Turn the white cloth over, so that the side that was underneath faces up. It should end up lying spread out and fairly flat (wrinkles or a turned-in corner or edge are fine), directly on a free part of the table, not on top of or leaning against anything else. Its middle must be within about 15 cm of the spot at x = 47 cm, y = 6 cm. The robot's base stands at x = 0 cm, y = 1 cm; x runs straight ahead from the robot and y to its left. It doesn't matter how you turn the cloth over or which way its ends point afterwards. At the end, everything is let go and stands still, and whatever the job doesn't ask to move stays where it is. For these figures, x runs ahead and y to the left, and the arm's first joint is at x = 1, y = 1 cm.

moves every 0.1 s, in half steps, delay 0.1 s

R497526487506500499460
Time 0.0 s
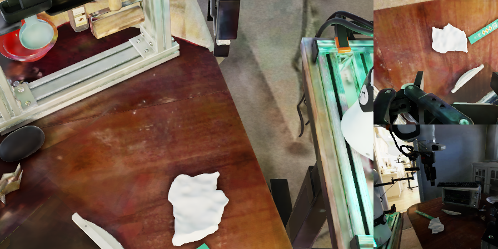C553 R512621377497599485507486401088e631529385

R496552472512500501460
R493576459518500500460
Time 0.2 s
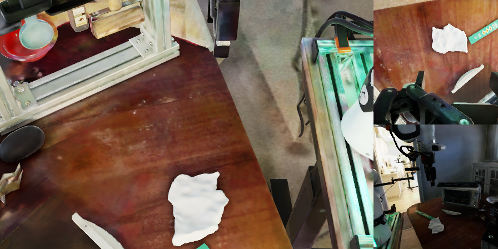C553 R512623377497599487507487401076e630528384

R494568464516500500460
R494570464518500500460
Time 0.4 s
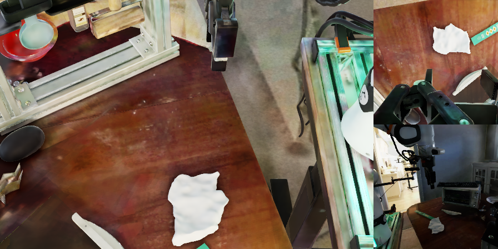C553 R512629373498600491508491401057e628527383

R490572465520500501467
R489580460522500501476
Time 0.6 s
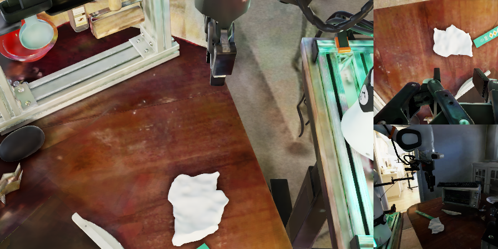C553 R511634371497600495508495400039e625526382

R491564469518500502486
R492568467518500500495
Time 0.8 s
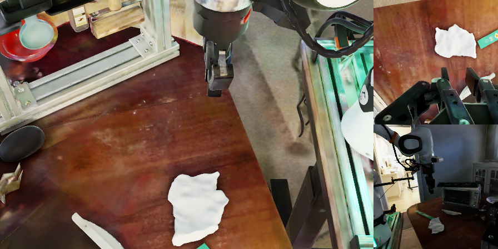C553 R511639368497600500508500400024e621525381

R490572467520500503500
R489580460522500501500
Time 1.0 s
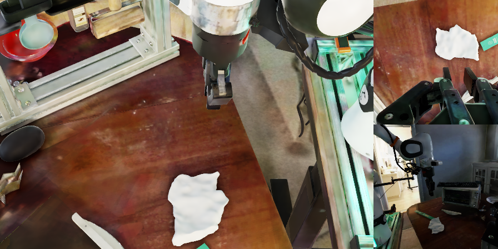C553 R511644366497600504508504400025e617523380

R492566467516500500500
R490570465516500500500
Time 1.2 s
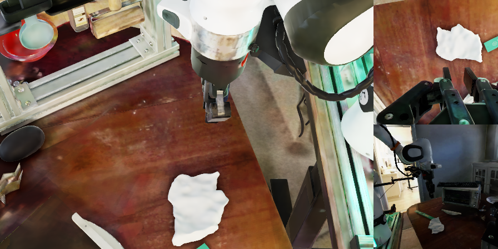C553 R511650362497600509509510401025e612522378

R485572468518502500500
R482580463522502501500
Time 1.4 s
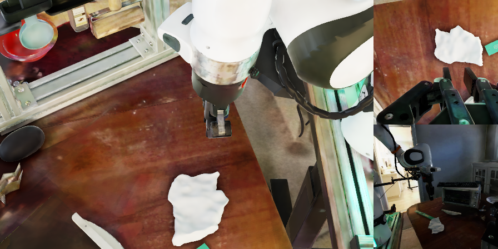C553 R511654360496599513509514401025e606521376

R483564467516502502500
R482568463515502499500
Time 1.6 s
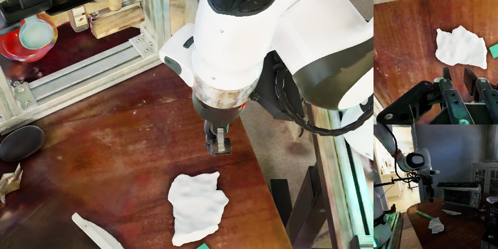C553 R511660357496598519509520402025e600520374

R478572462515502499500
R477580457518502500500
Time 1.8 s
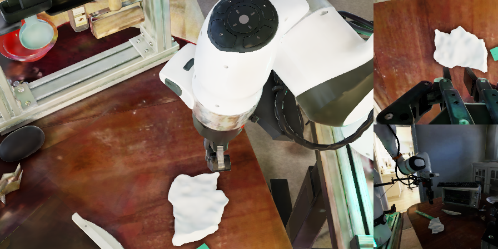C553 R510664356495597524510524403025e593520372

R479568460512502501500
R480572454511502498500
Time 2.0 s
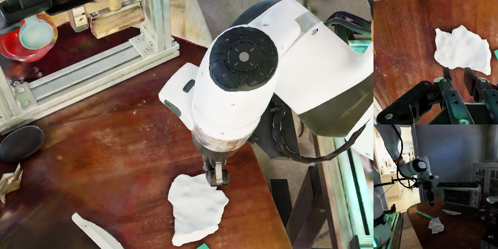C553 R510669353495596529510529405025e585521372

R479576452513502499500
R479584452516502500500
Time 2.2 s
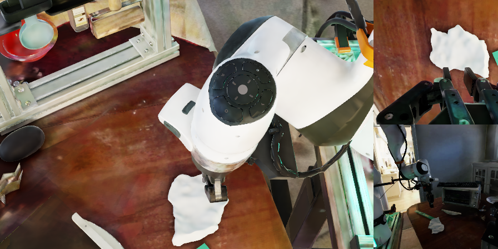C553 R509674350494595531510532406025e576522372

R483570461515504499500
R482574456515504497500
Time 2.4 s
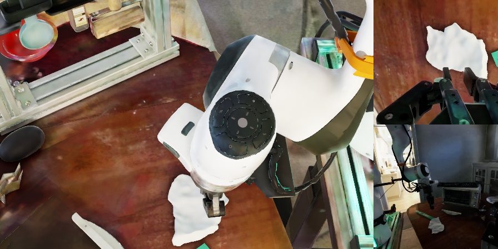C553 R509680348494594535511535407025e566525372

R482576455519504498500
R481580452520502501500
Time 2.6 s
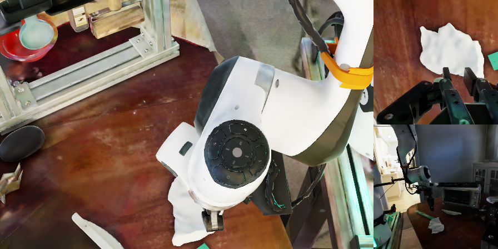C553 R508684345495592538510538408025e558529372

R483568461518502500500
R484566465516502500500
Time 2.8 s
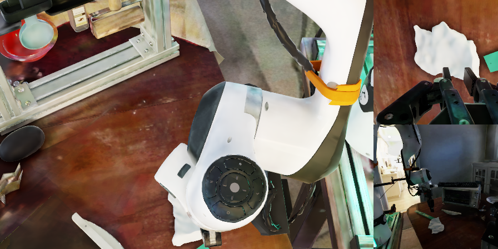C553 R508690341495591541511542410025e551533370

R481556475516502502500
R479548478516502504500
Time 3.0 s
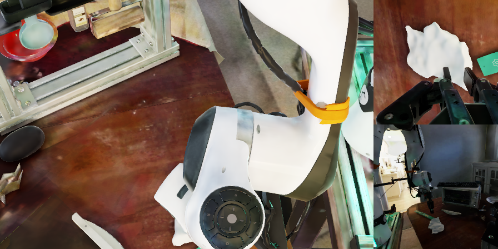C553 R508694339495590544511544411025e545537368

R482540481514500503500
R483534484512500503500
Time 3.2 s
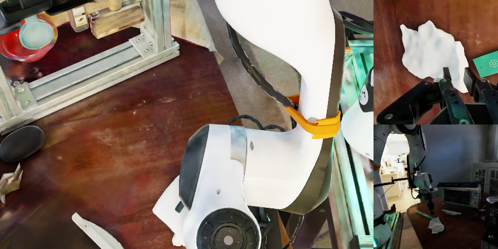C553 R507697338495588546511547412025e542540366

R484526488511500505500
R483522492511500505500
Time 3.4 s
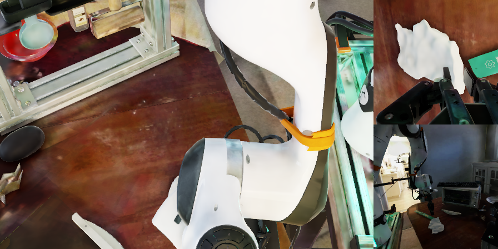C553 R507699336496588548511548413025e539543364

R485518494509500504500
R485518492509500504500
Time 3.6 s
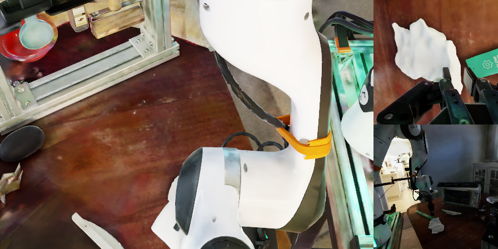C553 R507701336495587549511549414025e538545363

R485516494509500504500
R486512497509500504500
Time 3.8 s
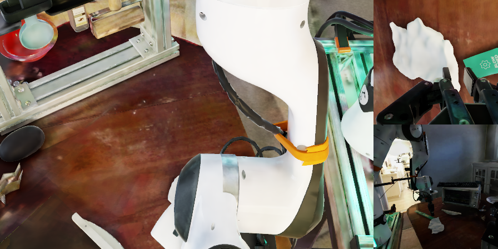C553 R507702335495587550511550414025e537546362

R488508499507500504500
R487502501505500503500
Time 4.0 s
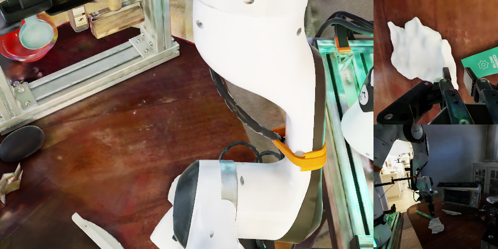C553 R507703334496586551511551415025e536547362

R489500503505500505500
R489496503505500505500
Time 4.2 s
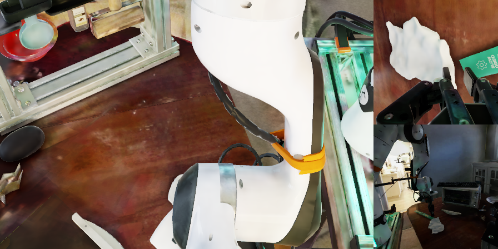C553 R507704334496586551511551415025e536548361

R489496503505500505500
R491496502
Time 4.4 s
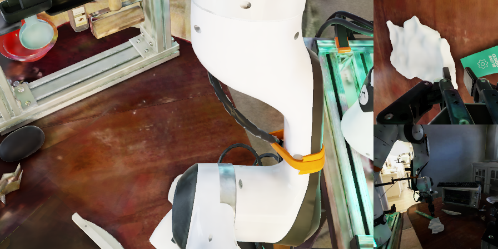C553 R506703335495586551510552415025e536548361

R494498501
hold
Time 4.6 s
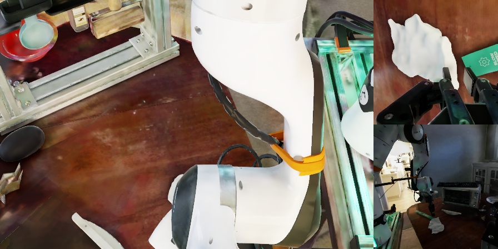C553 R505703335494585552510553416025e536548361

hold
hold
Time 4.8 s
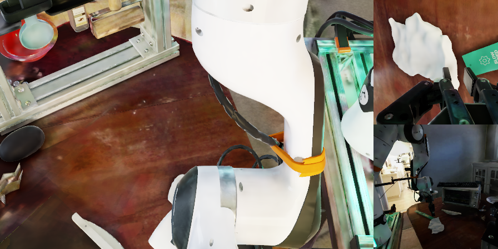C553 R505703335494585553510553416025e536548360

hold
R501512513500498500500
R501522523
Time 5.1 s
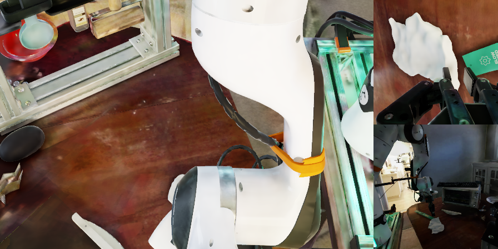C553 R505703335493585553510553416025e536548360

R502524525500496498500
R505526524
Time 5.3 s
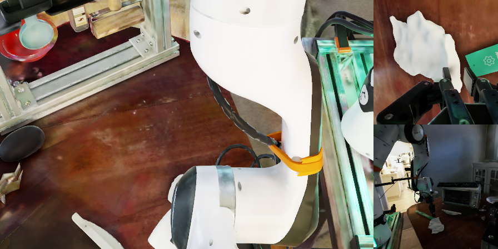C553 R504705337493584554510554417025e535549360

R506524518
R503520511
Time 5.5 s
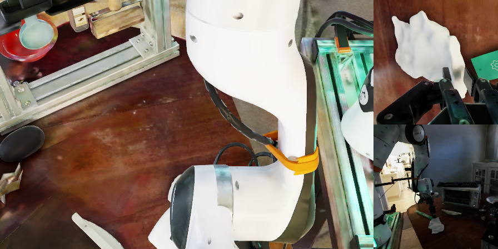C553 R504706339493583555511555417025e534550360

R504518507494500499500
R505518505494500499500
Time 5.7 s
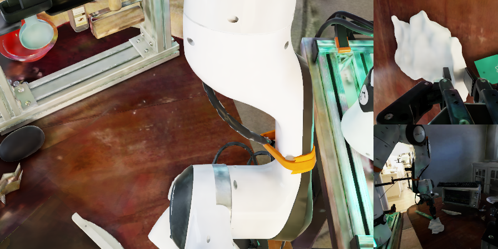C553 R504708341493583555511555417025e533551361

R505516503494500501500
R506516501494500499500
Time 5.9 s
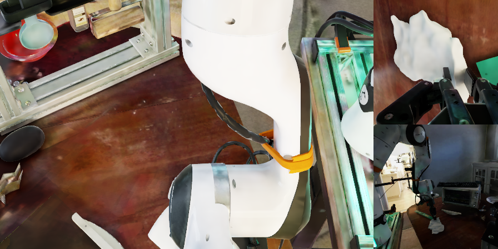C553 R504709341493583555511555417025e533551361

R506516499494500499500
R506516499494500499487
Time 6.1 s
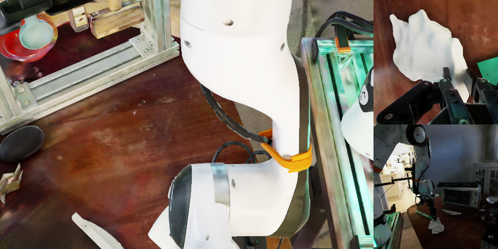C553 R504709341492583555511555417025e533551361

R506518499494500499487
R508516500494500499479
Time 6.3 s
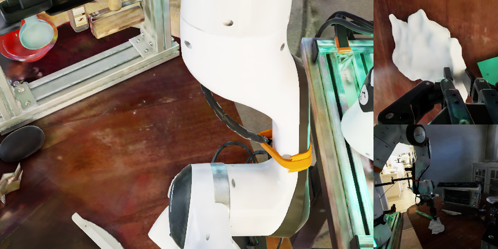C553 R504709342492583555511555417012e533551361

R509514496494500499488
R509512496494500499489
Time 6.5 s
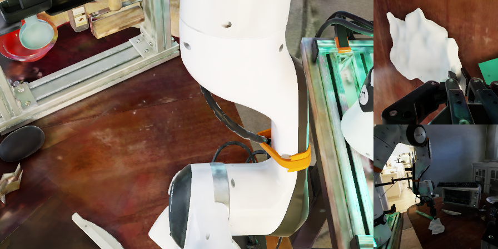C553 R503709342492583555511555417009e532552361

R509512496495502497491
R509510496495502497491
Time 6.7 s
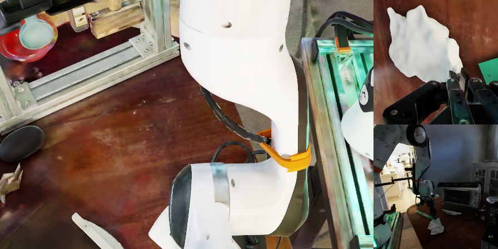C553 R503710342492583555511555417009e532552361

R509510496495502497491
R509510496495502497491
R509510496495502497491
R509510496495502497491
R509510496495502497491
R509510496495502497491
R509510496495502497491
R509510496495502497491
R509510496495502497491
R509510496495502497491
R509510496495502497491
R509510496495502497491
R509510496495502497491
R500474502495508497491
R489436510494516499491
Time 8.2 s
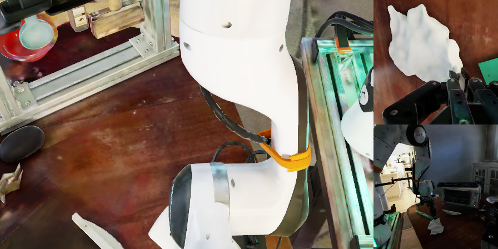C553 R503709342492583555511555417009e533551361

R471402509494524499491
R454372510495528497491
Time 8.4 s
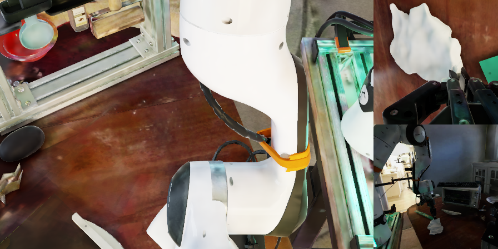C553 R502706342495584554506554416009e534549362

R440360500497530497491
R434362492499532498491
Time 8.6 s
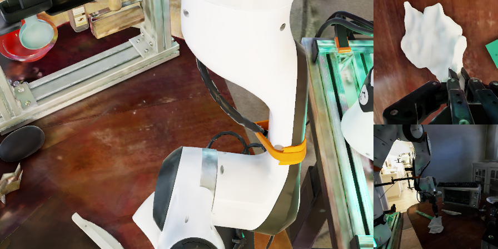C553 R497698343499584554498553416009e537545364

R457402492499522496491
R481440493498512493491
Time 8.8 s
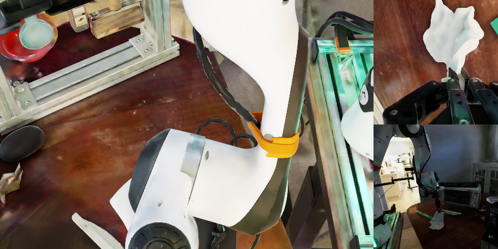C553 R491689342502584553491553416009e540542365

R504474499498504491491
R514488503498502491491
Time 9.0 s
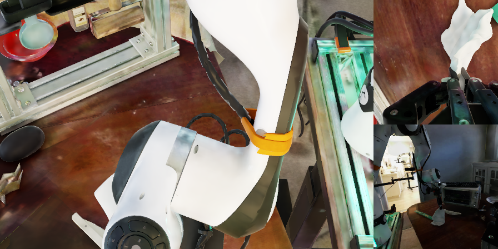C553 R490686341502585553490553416009e541541365

R516490504498502491491
R516490504498502491491
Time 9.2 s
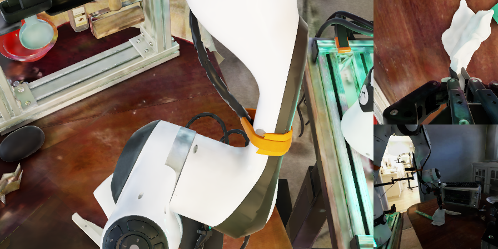C553 R490686341503585553490553416009e541541366

R512490503499500494491
R505492503
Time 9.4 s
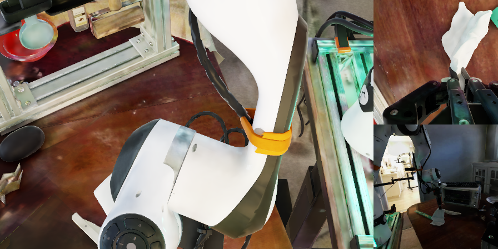C553 R491686341506585553491553416009e541541366

R504492501
R502494500
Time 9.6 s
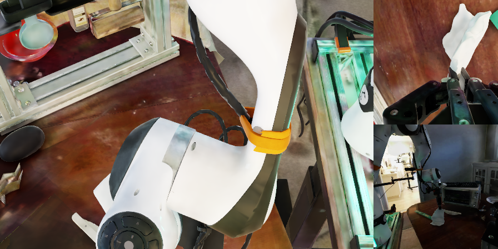C553 R491686341506585553491553416009e541541366

R500494500
R500494502
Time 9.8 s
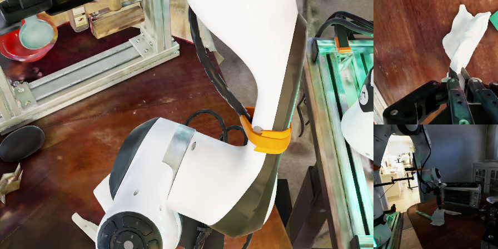C553 R492686341506585553492553416009e541541366

R500496502
hold
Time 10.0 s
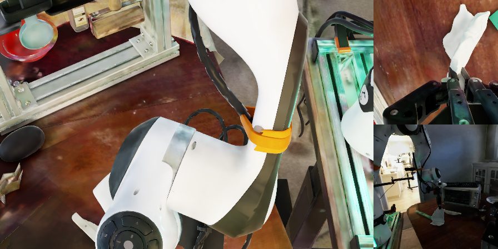C553 R491685341506585553491553416009e541541366

hold
hold
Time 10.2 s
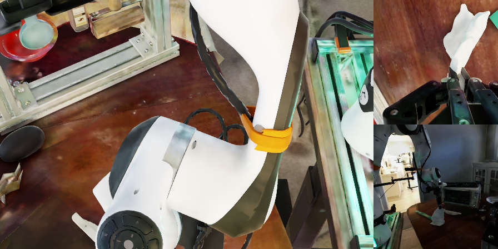C553 R491685341506585553491553416009e542540366

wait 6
R500466500496500501491
R500430502493502502491
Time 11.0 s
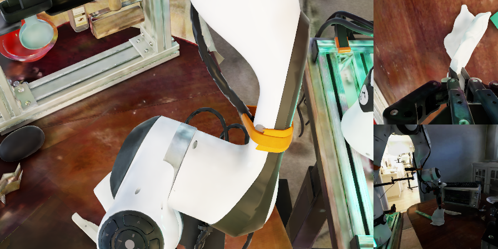C553 R492685341506585553491553416009e542540367

R504414519485502504491
R505410540476502506492
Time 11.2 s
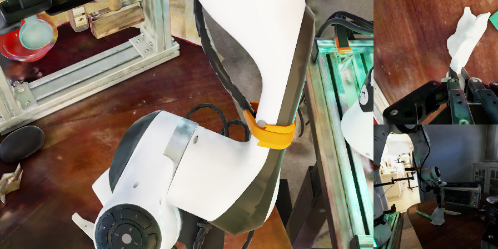C553 R491680341507586551490551415009e546537368

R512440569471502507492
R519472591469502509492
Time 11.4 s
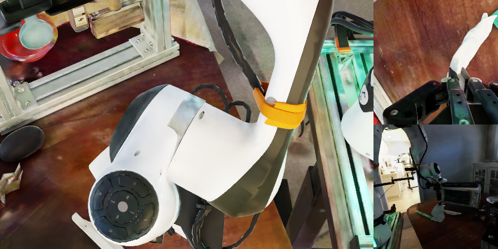C553 R491673344506589545489545411004e553532370

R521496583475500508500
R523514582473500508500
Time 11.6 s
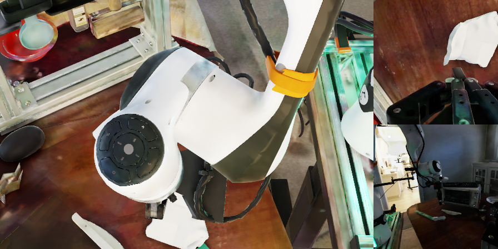C553 R492672351505592539487539409001e559528373

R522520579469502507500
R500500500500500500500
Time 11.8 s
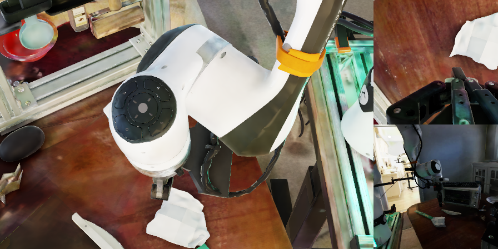C553 R494674357504595532486533406001e562526375

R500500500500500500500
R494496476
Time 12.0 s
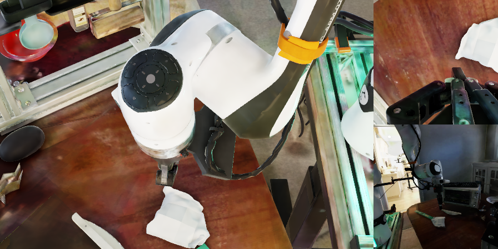C553 R495674359504595532486533406001e564526376

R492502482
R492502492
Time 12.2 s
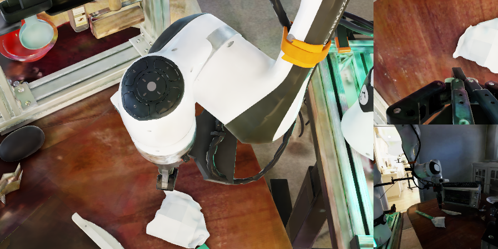C553 R495674358504595532487533406001e564526375

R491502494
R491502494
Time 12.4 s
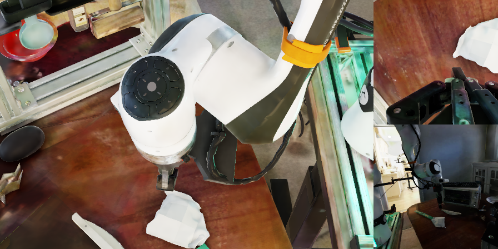C553 R495674358504595532487533406001e564526375

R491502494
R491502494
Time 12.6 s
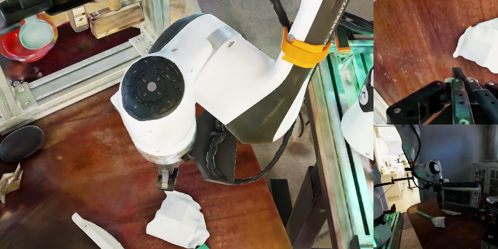C553 R495674358504595532487532406001e564526375

R493504494
R495504495
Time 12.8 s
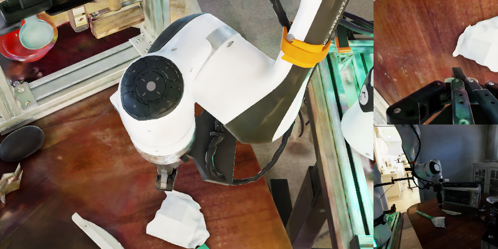C553 R494673357503595532486532406001e564526375

R497506495
R499504498
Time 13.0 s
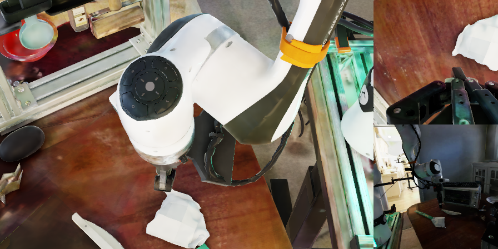C553 R494674357503595532486532406001e563526375

hold
hold
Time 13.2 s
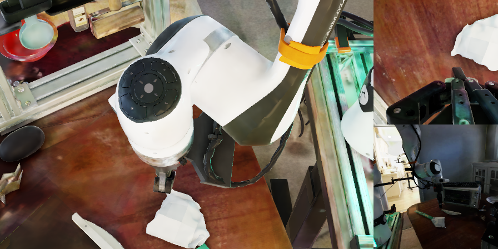C553 R494674356504595532486532406001e563526375

hold
hold
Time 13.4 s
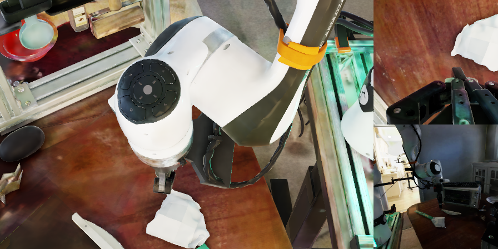C553 R494674357504595532486532406001e562526375

hold
hold
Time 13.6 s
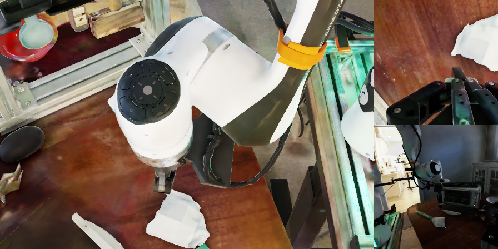C553 R494674357504595532486532406001e562526375

R505516503487502503524
R511534507471506507524
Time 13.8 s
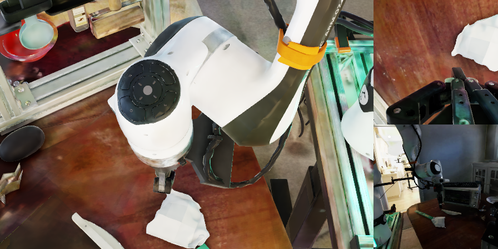C553 R494674357504595532486532406003e562526376

R516550510458508510521
R524560518453510509512
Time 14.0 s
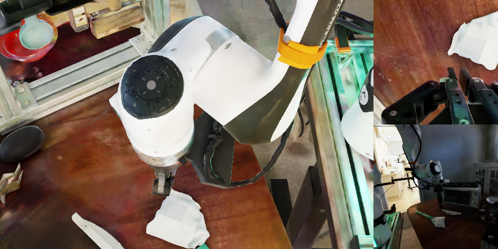C553 R494677356501597524484524404021e562526377

R526562521448508510500
R524560518448508510500
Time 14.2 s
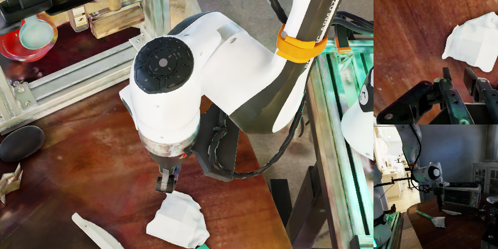C553 R496682357500599513481513403025e561527379

R521558515448508512500
R519558517450508512500
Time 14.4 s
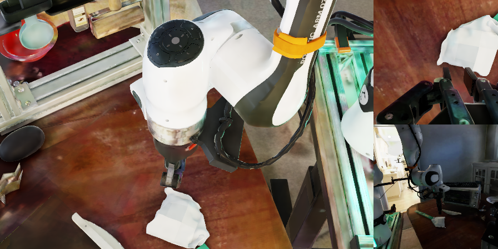C553 R497686358498600500479500402025e558528383

R517556514449508514500
R518558512449510514500
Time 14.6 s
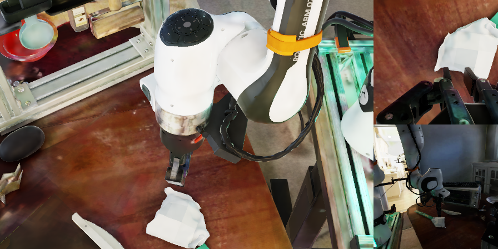C553 R499690359496599489477488403025e553531389

R514554512451510515500
R511548507455510514500
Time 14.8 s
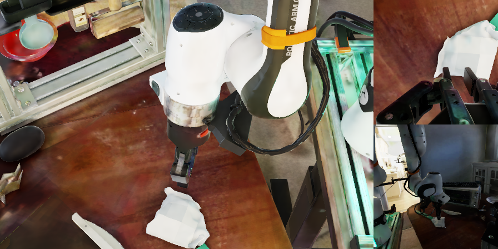C553 R500694360493597478475477406025e549535399

R506540501460508513500
R500524498471504509500
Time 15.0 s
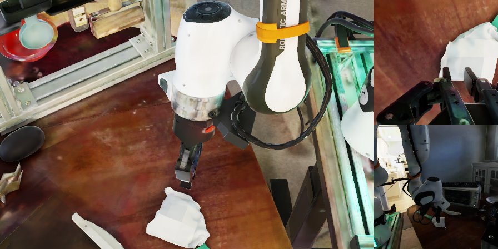C553 R502698361491595469473467409025e546541409

R499518498477504511500
R492512500481504512500
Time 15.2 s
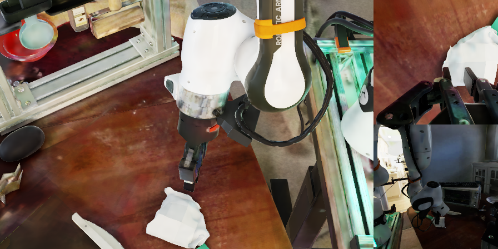C553 R503700361490592463472462412025e545545416

R493512502481504512500
R495512505481504510500
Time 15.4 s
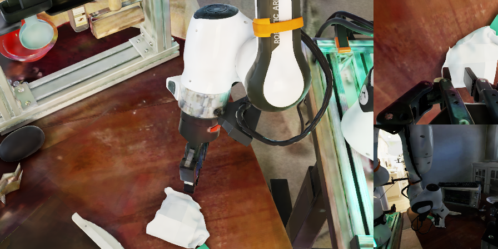C553 R503701360489591459472458414025e544548420

R496514509481504512500
R496512509483504512500
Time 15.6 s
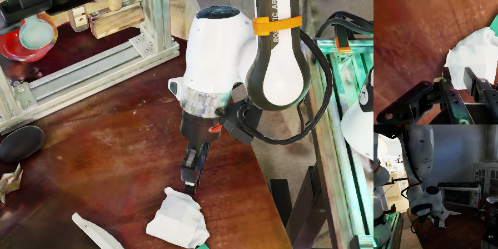C553 R503703361488589456472455415025e545552425

R494508507487504511500
R492502506492502508500
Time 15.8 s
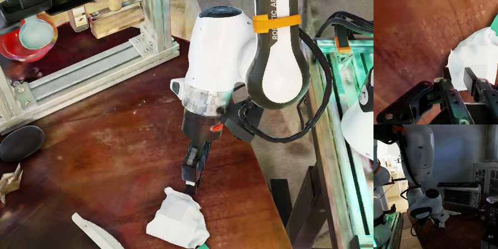C553 R503704361487587453472451418025e545555429

R492498506496502507500
R492496508498500508500
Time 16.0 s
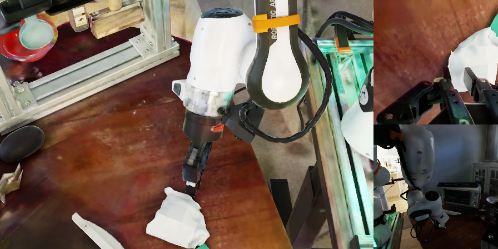C553 R503704360486586451472450418025e545557431

R494494509498500508500
R494494509498500508500
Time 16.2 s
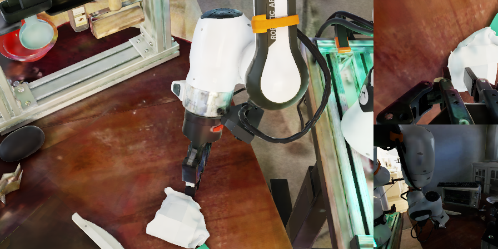C553 R503704360486586451472449418025e545557431

R496494509499502506500
R501496506
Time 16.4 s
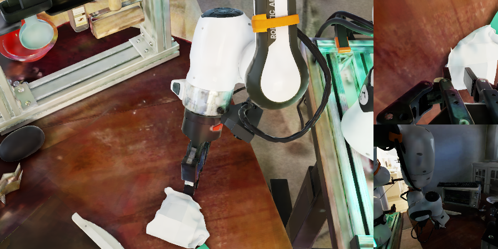C553 R502704361484586451473449419025e546557432

R503496503
R504496499
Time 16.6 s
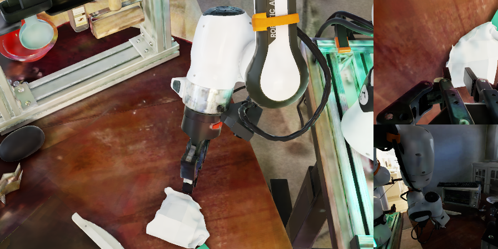C553 R502704362483586451473448419025e546557432

R505498497
R503498497
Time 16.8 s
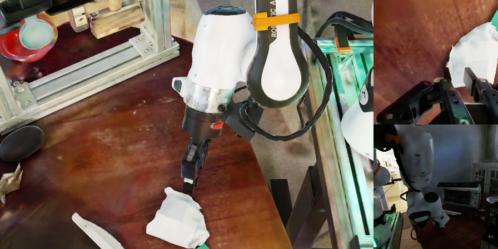C553 R502704362483585451473448419025e546558433

hold
hold
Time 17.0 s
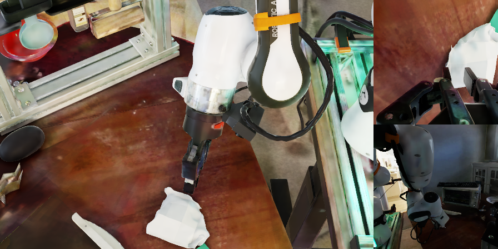C553 R502704361483585451473448419025e546557432

hold
hold
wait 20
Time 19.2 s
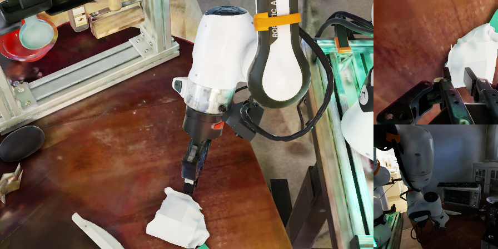C553 R502704361483585451473448419025e546557432

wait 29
R499514496
R498526489
R495526488
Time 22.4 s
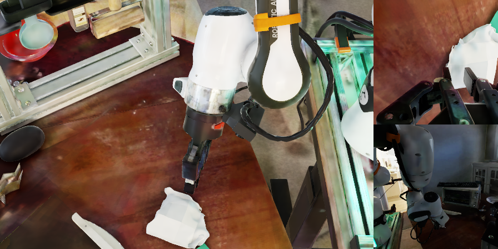C553 R503705361484586451473449418025e545557431

R488528483
R482526481
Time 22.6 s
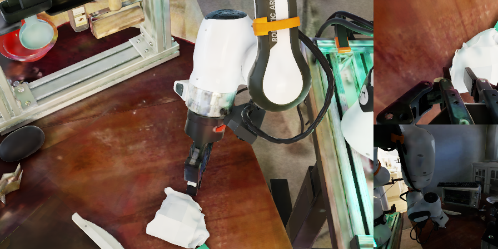C553 R504706361485587452473450418025e543558430

R482526481
R482524479
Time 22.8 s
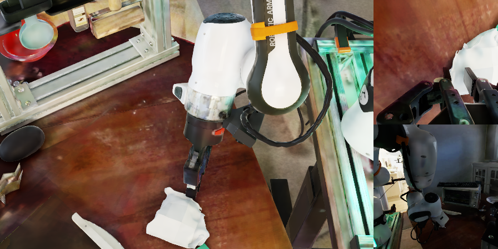C553 R503707360485587452473450418025e542559429

R483522477495502503500
R483520477495502503500
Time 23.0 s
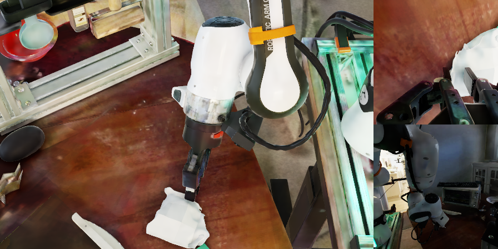C553 R503708359485587452473450418025e540560428

R484518482497502503500
R485518484497504503500
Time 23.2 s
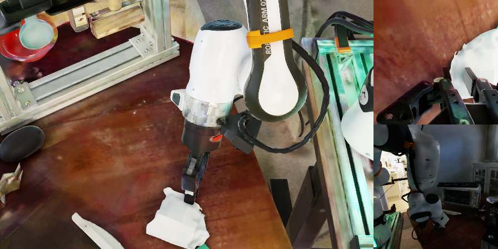C553 R502709358485587452473450418025e539561427

R488516489497504503488
R490514489495502503488
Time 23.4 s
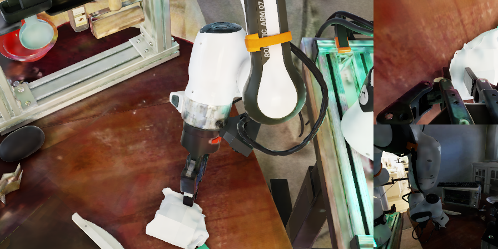C553 R502710357485587453473450417022e538561427

R490512491495502503479
R491512494495502503486
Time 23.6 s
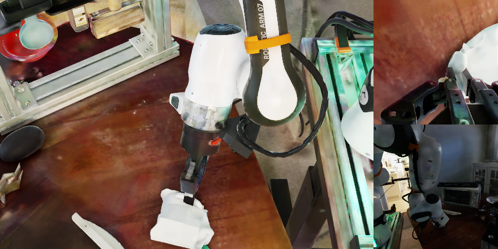C553 R502710357485587453473450417014e538561426

R491510494495502503486
R491510494495502503486
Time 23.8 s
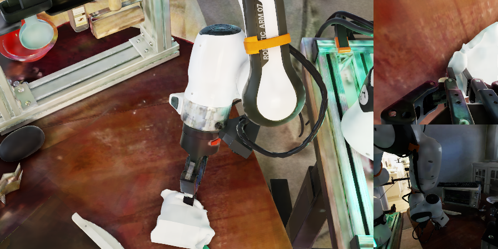C553 R502710357485587452473450418014e537562427

R493510494
R495508497
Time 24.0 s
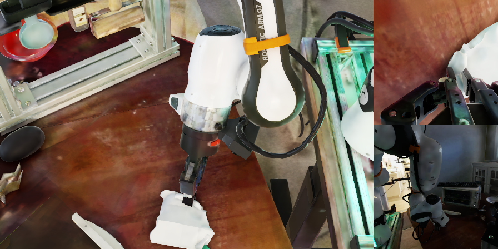C553 R501710356484586452473449418014e537563427

R498508500
R500500500500500500490
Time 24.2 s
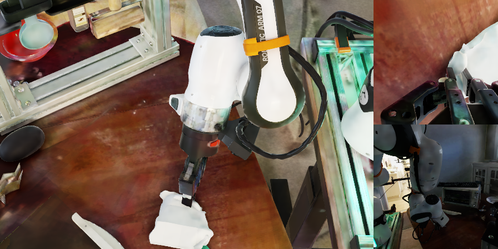C553 R501710356484586452473449418014e537563427

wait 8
R492472484
R483446467
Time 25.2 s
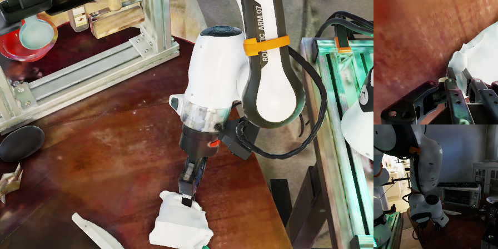C553 R501710356484586452473449418014e537563427

R475420451
R472404446500498498490
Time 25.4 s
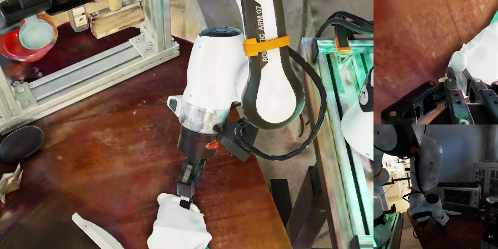C553 R498707352483585450474447419014e537561426

R475398451
R477400457505498495490
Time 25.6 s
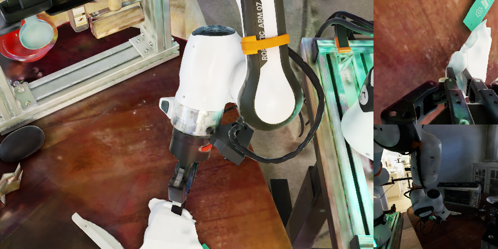C553 R494700346483584448475446420014e539557424

R476406461507500496490
R474412461507502496490
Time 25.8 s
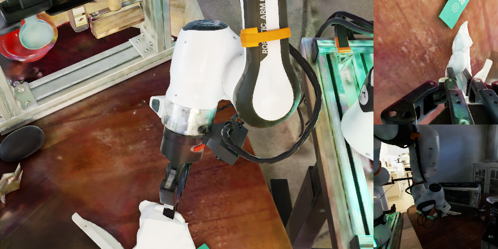C553 R491693341483584448475445420014e541553421

R487438476507502496490
R498462493507502496490
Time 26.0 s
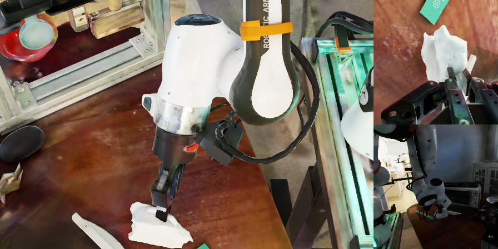C553 R489687337483584448475445420014e543549419

R506482510507502496490
R509492514505502495490
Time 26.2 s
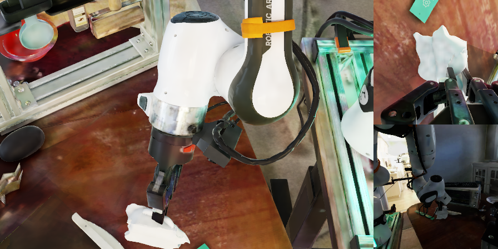C553 R488686337483584449475446420014e544547418

R511494515505500495490
R509494513505500495490
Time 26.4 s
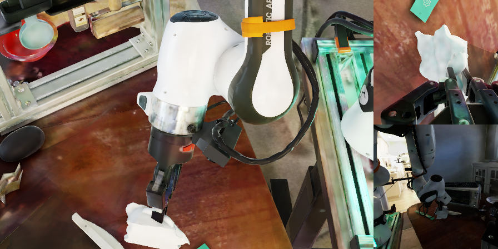C553 R489686337483585449474447420014e544547418

R508492510
R506494508
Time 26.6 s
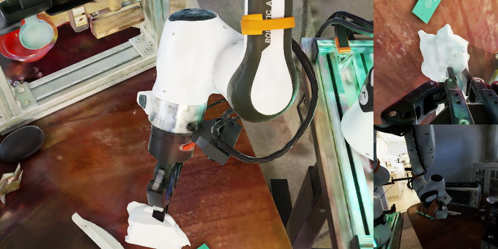C553 R489686338484585450474447419014e545546418

R505496503
R504498501
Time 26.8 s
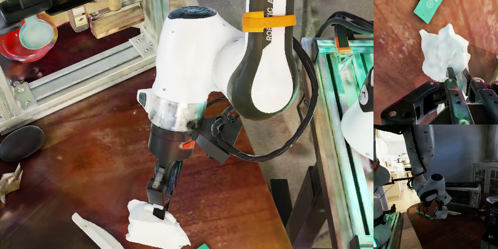C553 R489685338485586451473448419014e546545418

hold
hold
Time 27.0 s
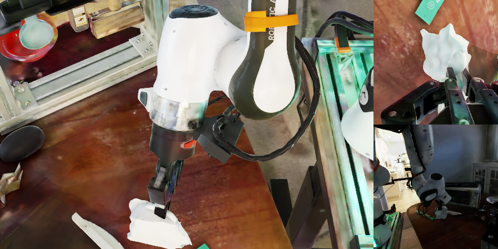C553 R490685339485586451473449418014e546545417

hold
hold
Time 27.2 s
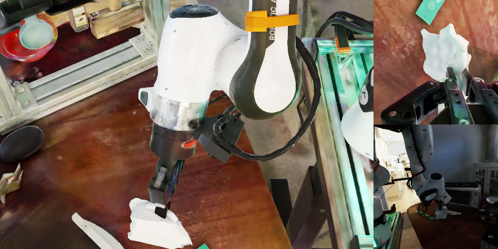C553 R490685339485586451473449418014e546545417

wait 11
R501474513
R504446528
R511450558
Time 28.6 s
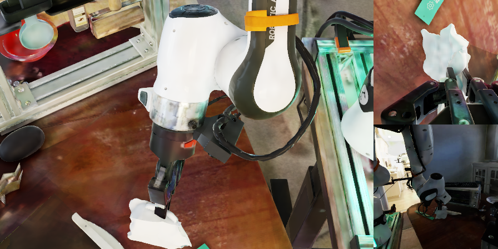C553 R489683338485586450473448419014e549544419

R520466589
R527488591
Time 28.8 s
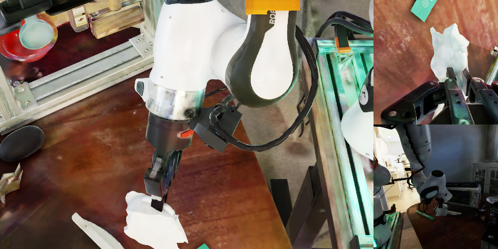C553 R489679343485585450472448420014e554543423

R534504590
R533510584501494504490
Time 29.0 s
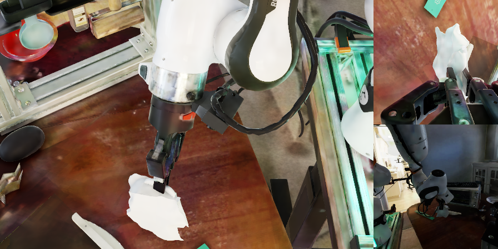C553 R490679351484586451471449419014e559543427

R529510569499494504490
R526514570497494503490
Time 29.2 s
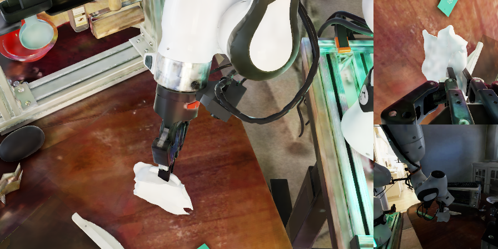C553 R492680357484586452471449419014e563543430

R527520575497494503490
R523520565497494503490
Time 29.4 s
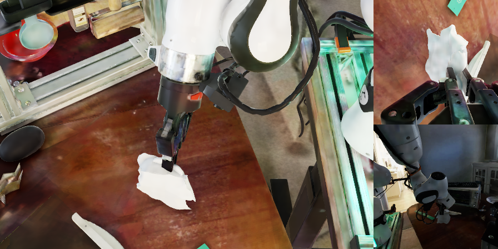C553 R493682362485586452471449419014e566544433

R522528569497494503490
R522534571497494503490
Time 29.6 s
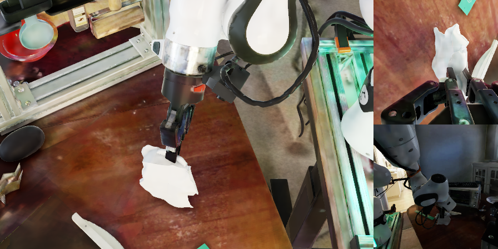C553 R495684368485586451472449419014e569545436

R517532564499494504490
R516536568499496504490
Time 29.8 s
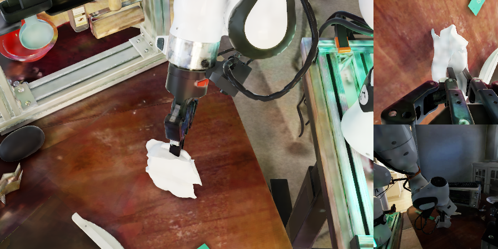C553 R496686373485586451472449419014e571547439

R516540572497494503490e537544550
R514538563497494503490e534542547
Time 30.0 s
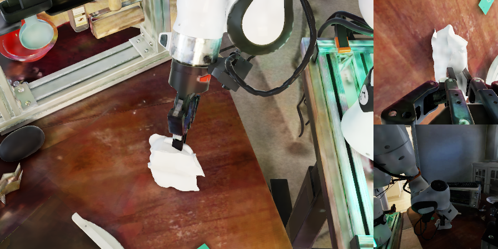C553 R497689378485586451472449419013e573549441

R513542567497494505490
R513546567497496505490
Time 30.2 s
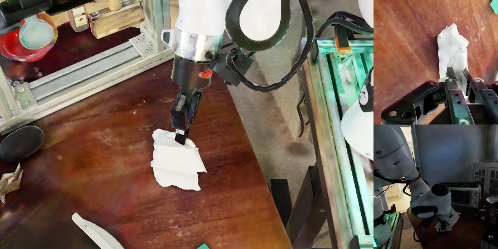C553 R498692383485586451472449419013e574551444

R513542559497494505490
R514544561497494503490
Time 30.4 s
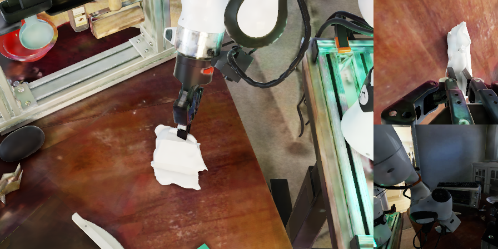C553 R499695388485586451472448419013e576554447

R513544559497494503490
R511542558499494504490
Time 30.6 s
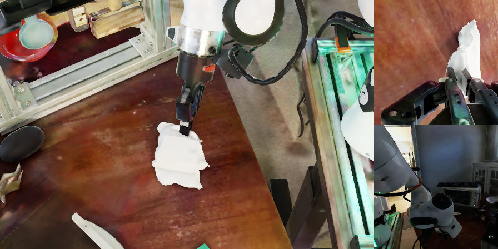C553 R500699392485585450472448419013e578557449

R509530541499496506490
R507526532499496506490
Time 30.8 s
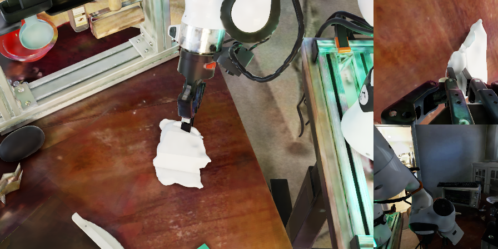C553 R501701396485585450472448419013e579559451

R508524527499494504490
R510522527499494504490
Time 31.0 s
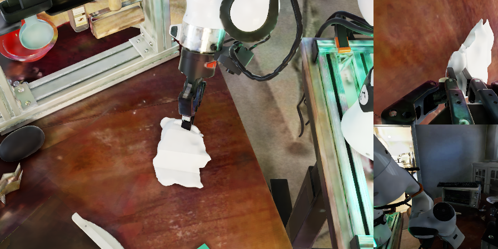C553 R501703398485585450472447420013e579561452

R508520527499494504490
R509518523499496504490
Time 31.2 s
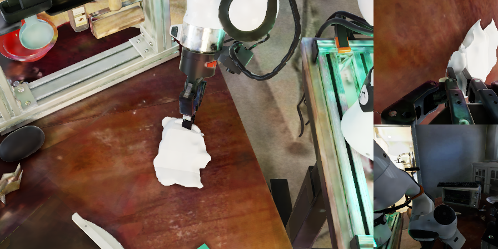C553 R501704400485585449473447420013e580562453

R507516520
R508516518501496504490
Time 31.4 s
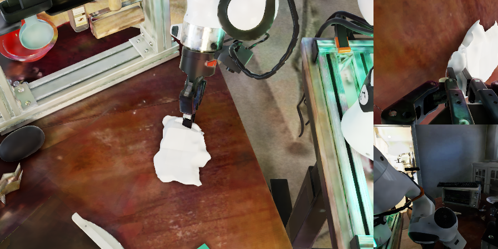C553 R501706401485585449472447420013e580563453

R508514518501494504490
R510514517501494504490
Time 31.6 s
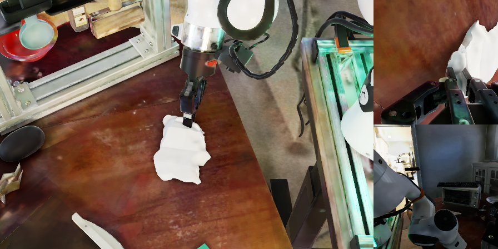C553 R501707402485585449472447420013e581564454

R509510513501494504490
R508506508
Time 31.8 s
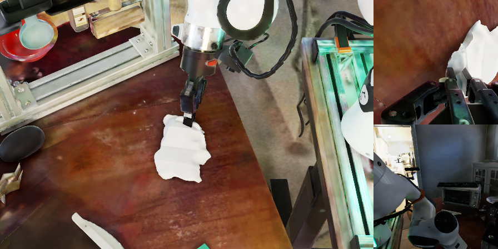C553 R501707403485585449473447420013e581565454

R507504506
R507502504
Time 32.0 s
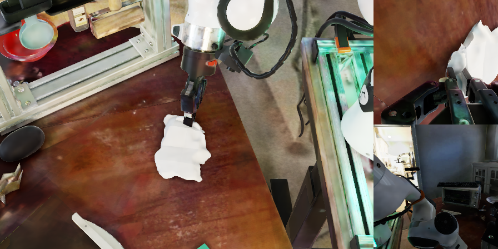C553 R501708404485585449473447420013e581565454

R507502504
R507502504
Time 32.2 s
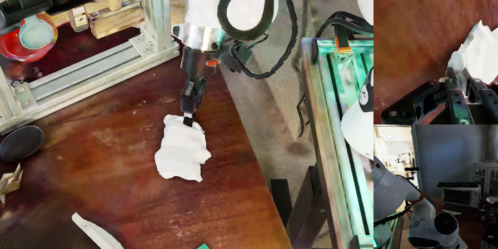C553 R502708404485585450474447419013e582565455

R506500501
hold
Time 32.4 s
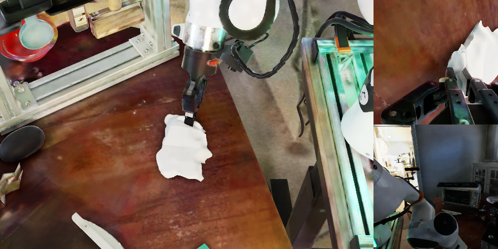C553 R502708404484585449475447419013e582566455

hold
hold
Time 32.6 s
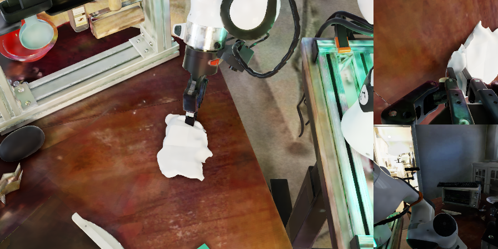C553 R502708404484585449476447419013e583566455

hold
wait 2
R502498500500500498514
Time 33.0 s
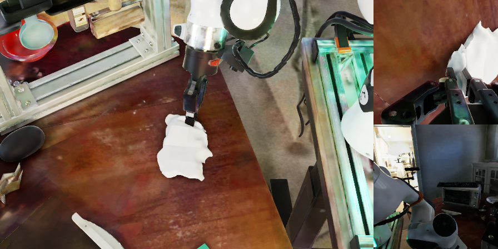C553 R502708404484585449476447419013e583566455

R501496504500500498514
R505480520512500495514
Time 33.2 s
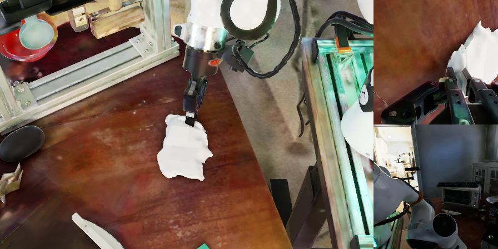C553 R503708404485585449476447419021e583566455

R510464535525502492506
R510424535538502487500
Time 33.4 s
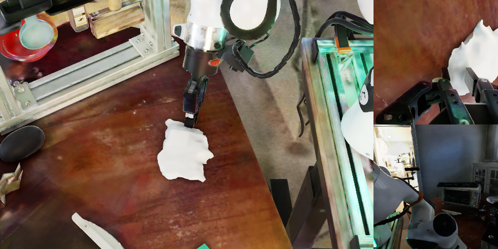C553 R502707405485585450476448418027e583564454

R511390530549502483500
R510362519554500482500
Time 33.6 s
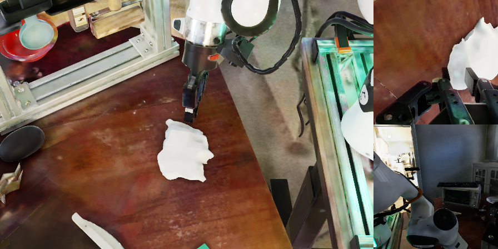C553 R502702407486589456475454415027e582557449

R518350512556500481500
R531392516544502482500
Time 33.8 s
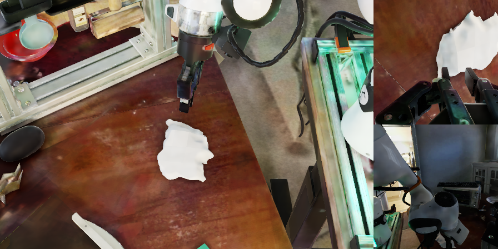C553 R498690406488593465476463410027e581545439

R541442524532506485500
R541484526519506488500
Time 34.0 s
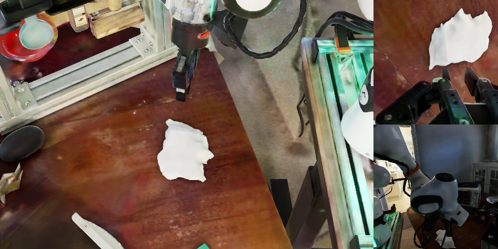C553 R500684406491596475475473407027e582536430

R526498519508508494500
R510498511503508497500
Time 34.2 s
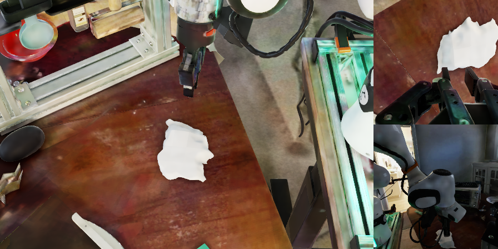C553 R504684408494597478475477406027e582533426

R501496506500508498500e496490483
R497494503
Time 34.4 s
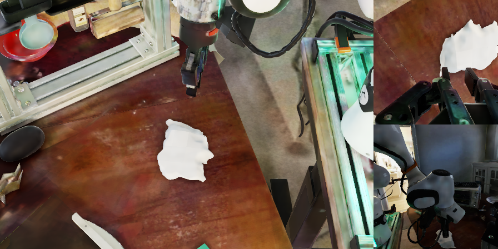C553 R504684408494597477472476407027e582533425

R497494503
R499496504
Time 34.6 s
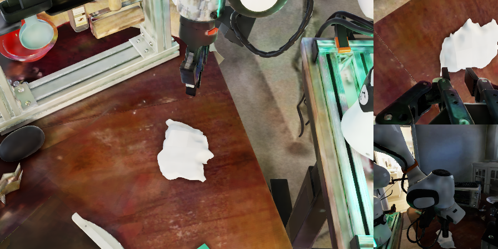C553 R504683408493597477470476408027e582533425

hold
hold
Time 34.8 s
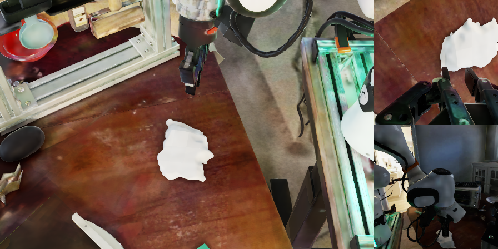C553 R504683409494597478470478407027e581532424

hold
hold
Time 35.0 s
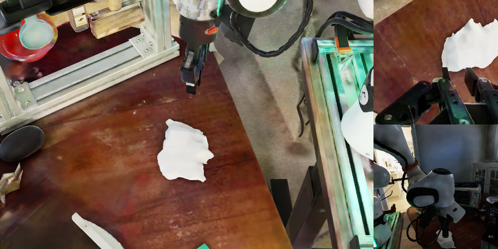C553 R504683409494598479471478407027e581532423

R497500497
R497500497
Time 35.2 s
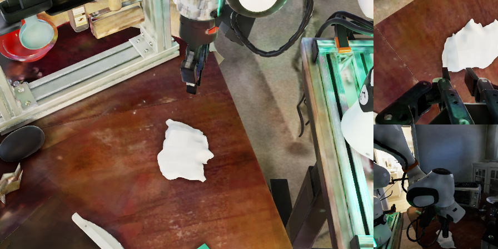C553 R504683409494598479471478407027e581532423

R497500497
R497500497
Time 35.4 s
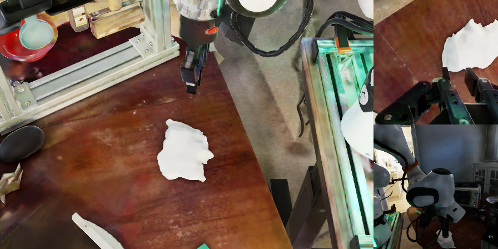C553 R504683409494598479471478407027e581532423

R497500497
R497500497
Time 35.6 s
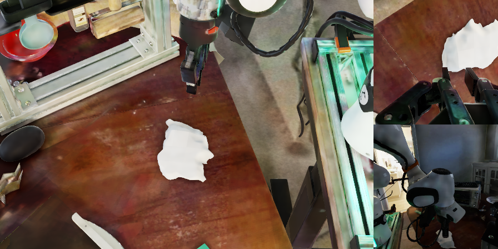C553 R504683409494598479471478407027e581532423

R497500497
R497500497
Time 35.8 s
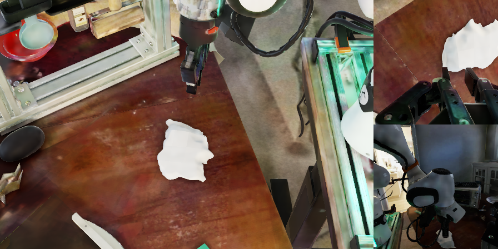C553 R504683409494598479471478407027e581532423

R497500497
R497500497
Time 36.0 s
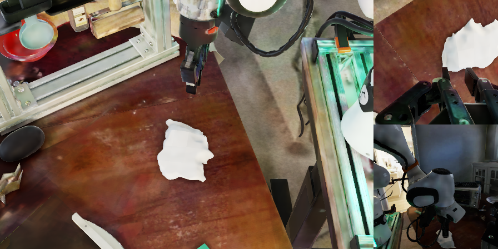C553 R504683409494598479471478407027e581532423

hold
hold
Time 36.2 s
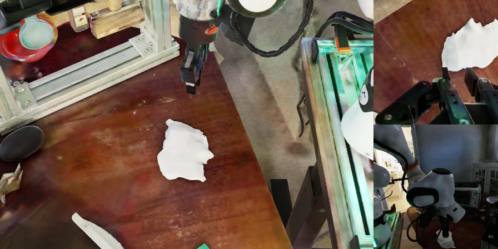C553 R504683409494598479471478407027e581532423

hold
hold
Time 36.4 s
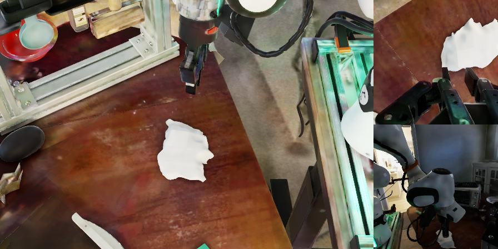C553 R504683409494597479471478407027e581532423

hold
hold
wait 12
done
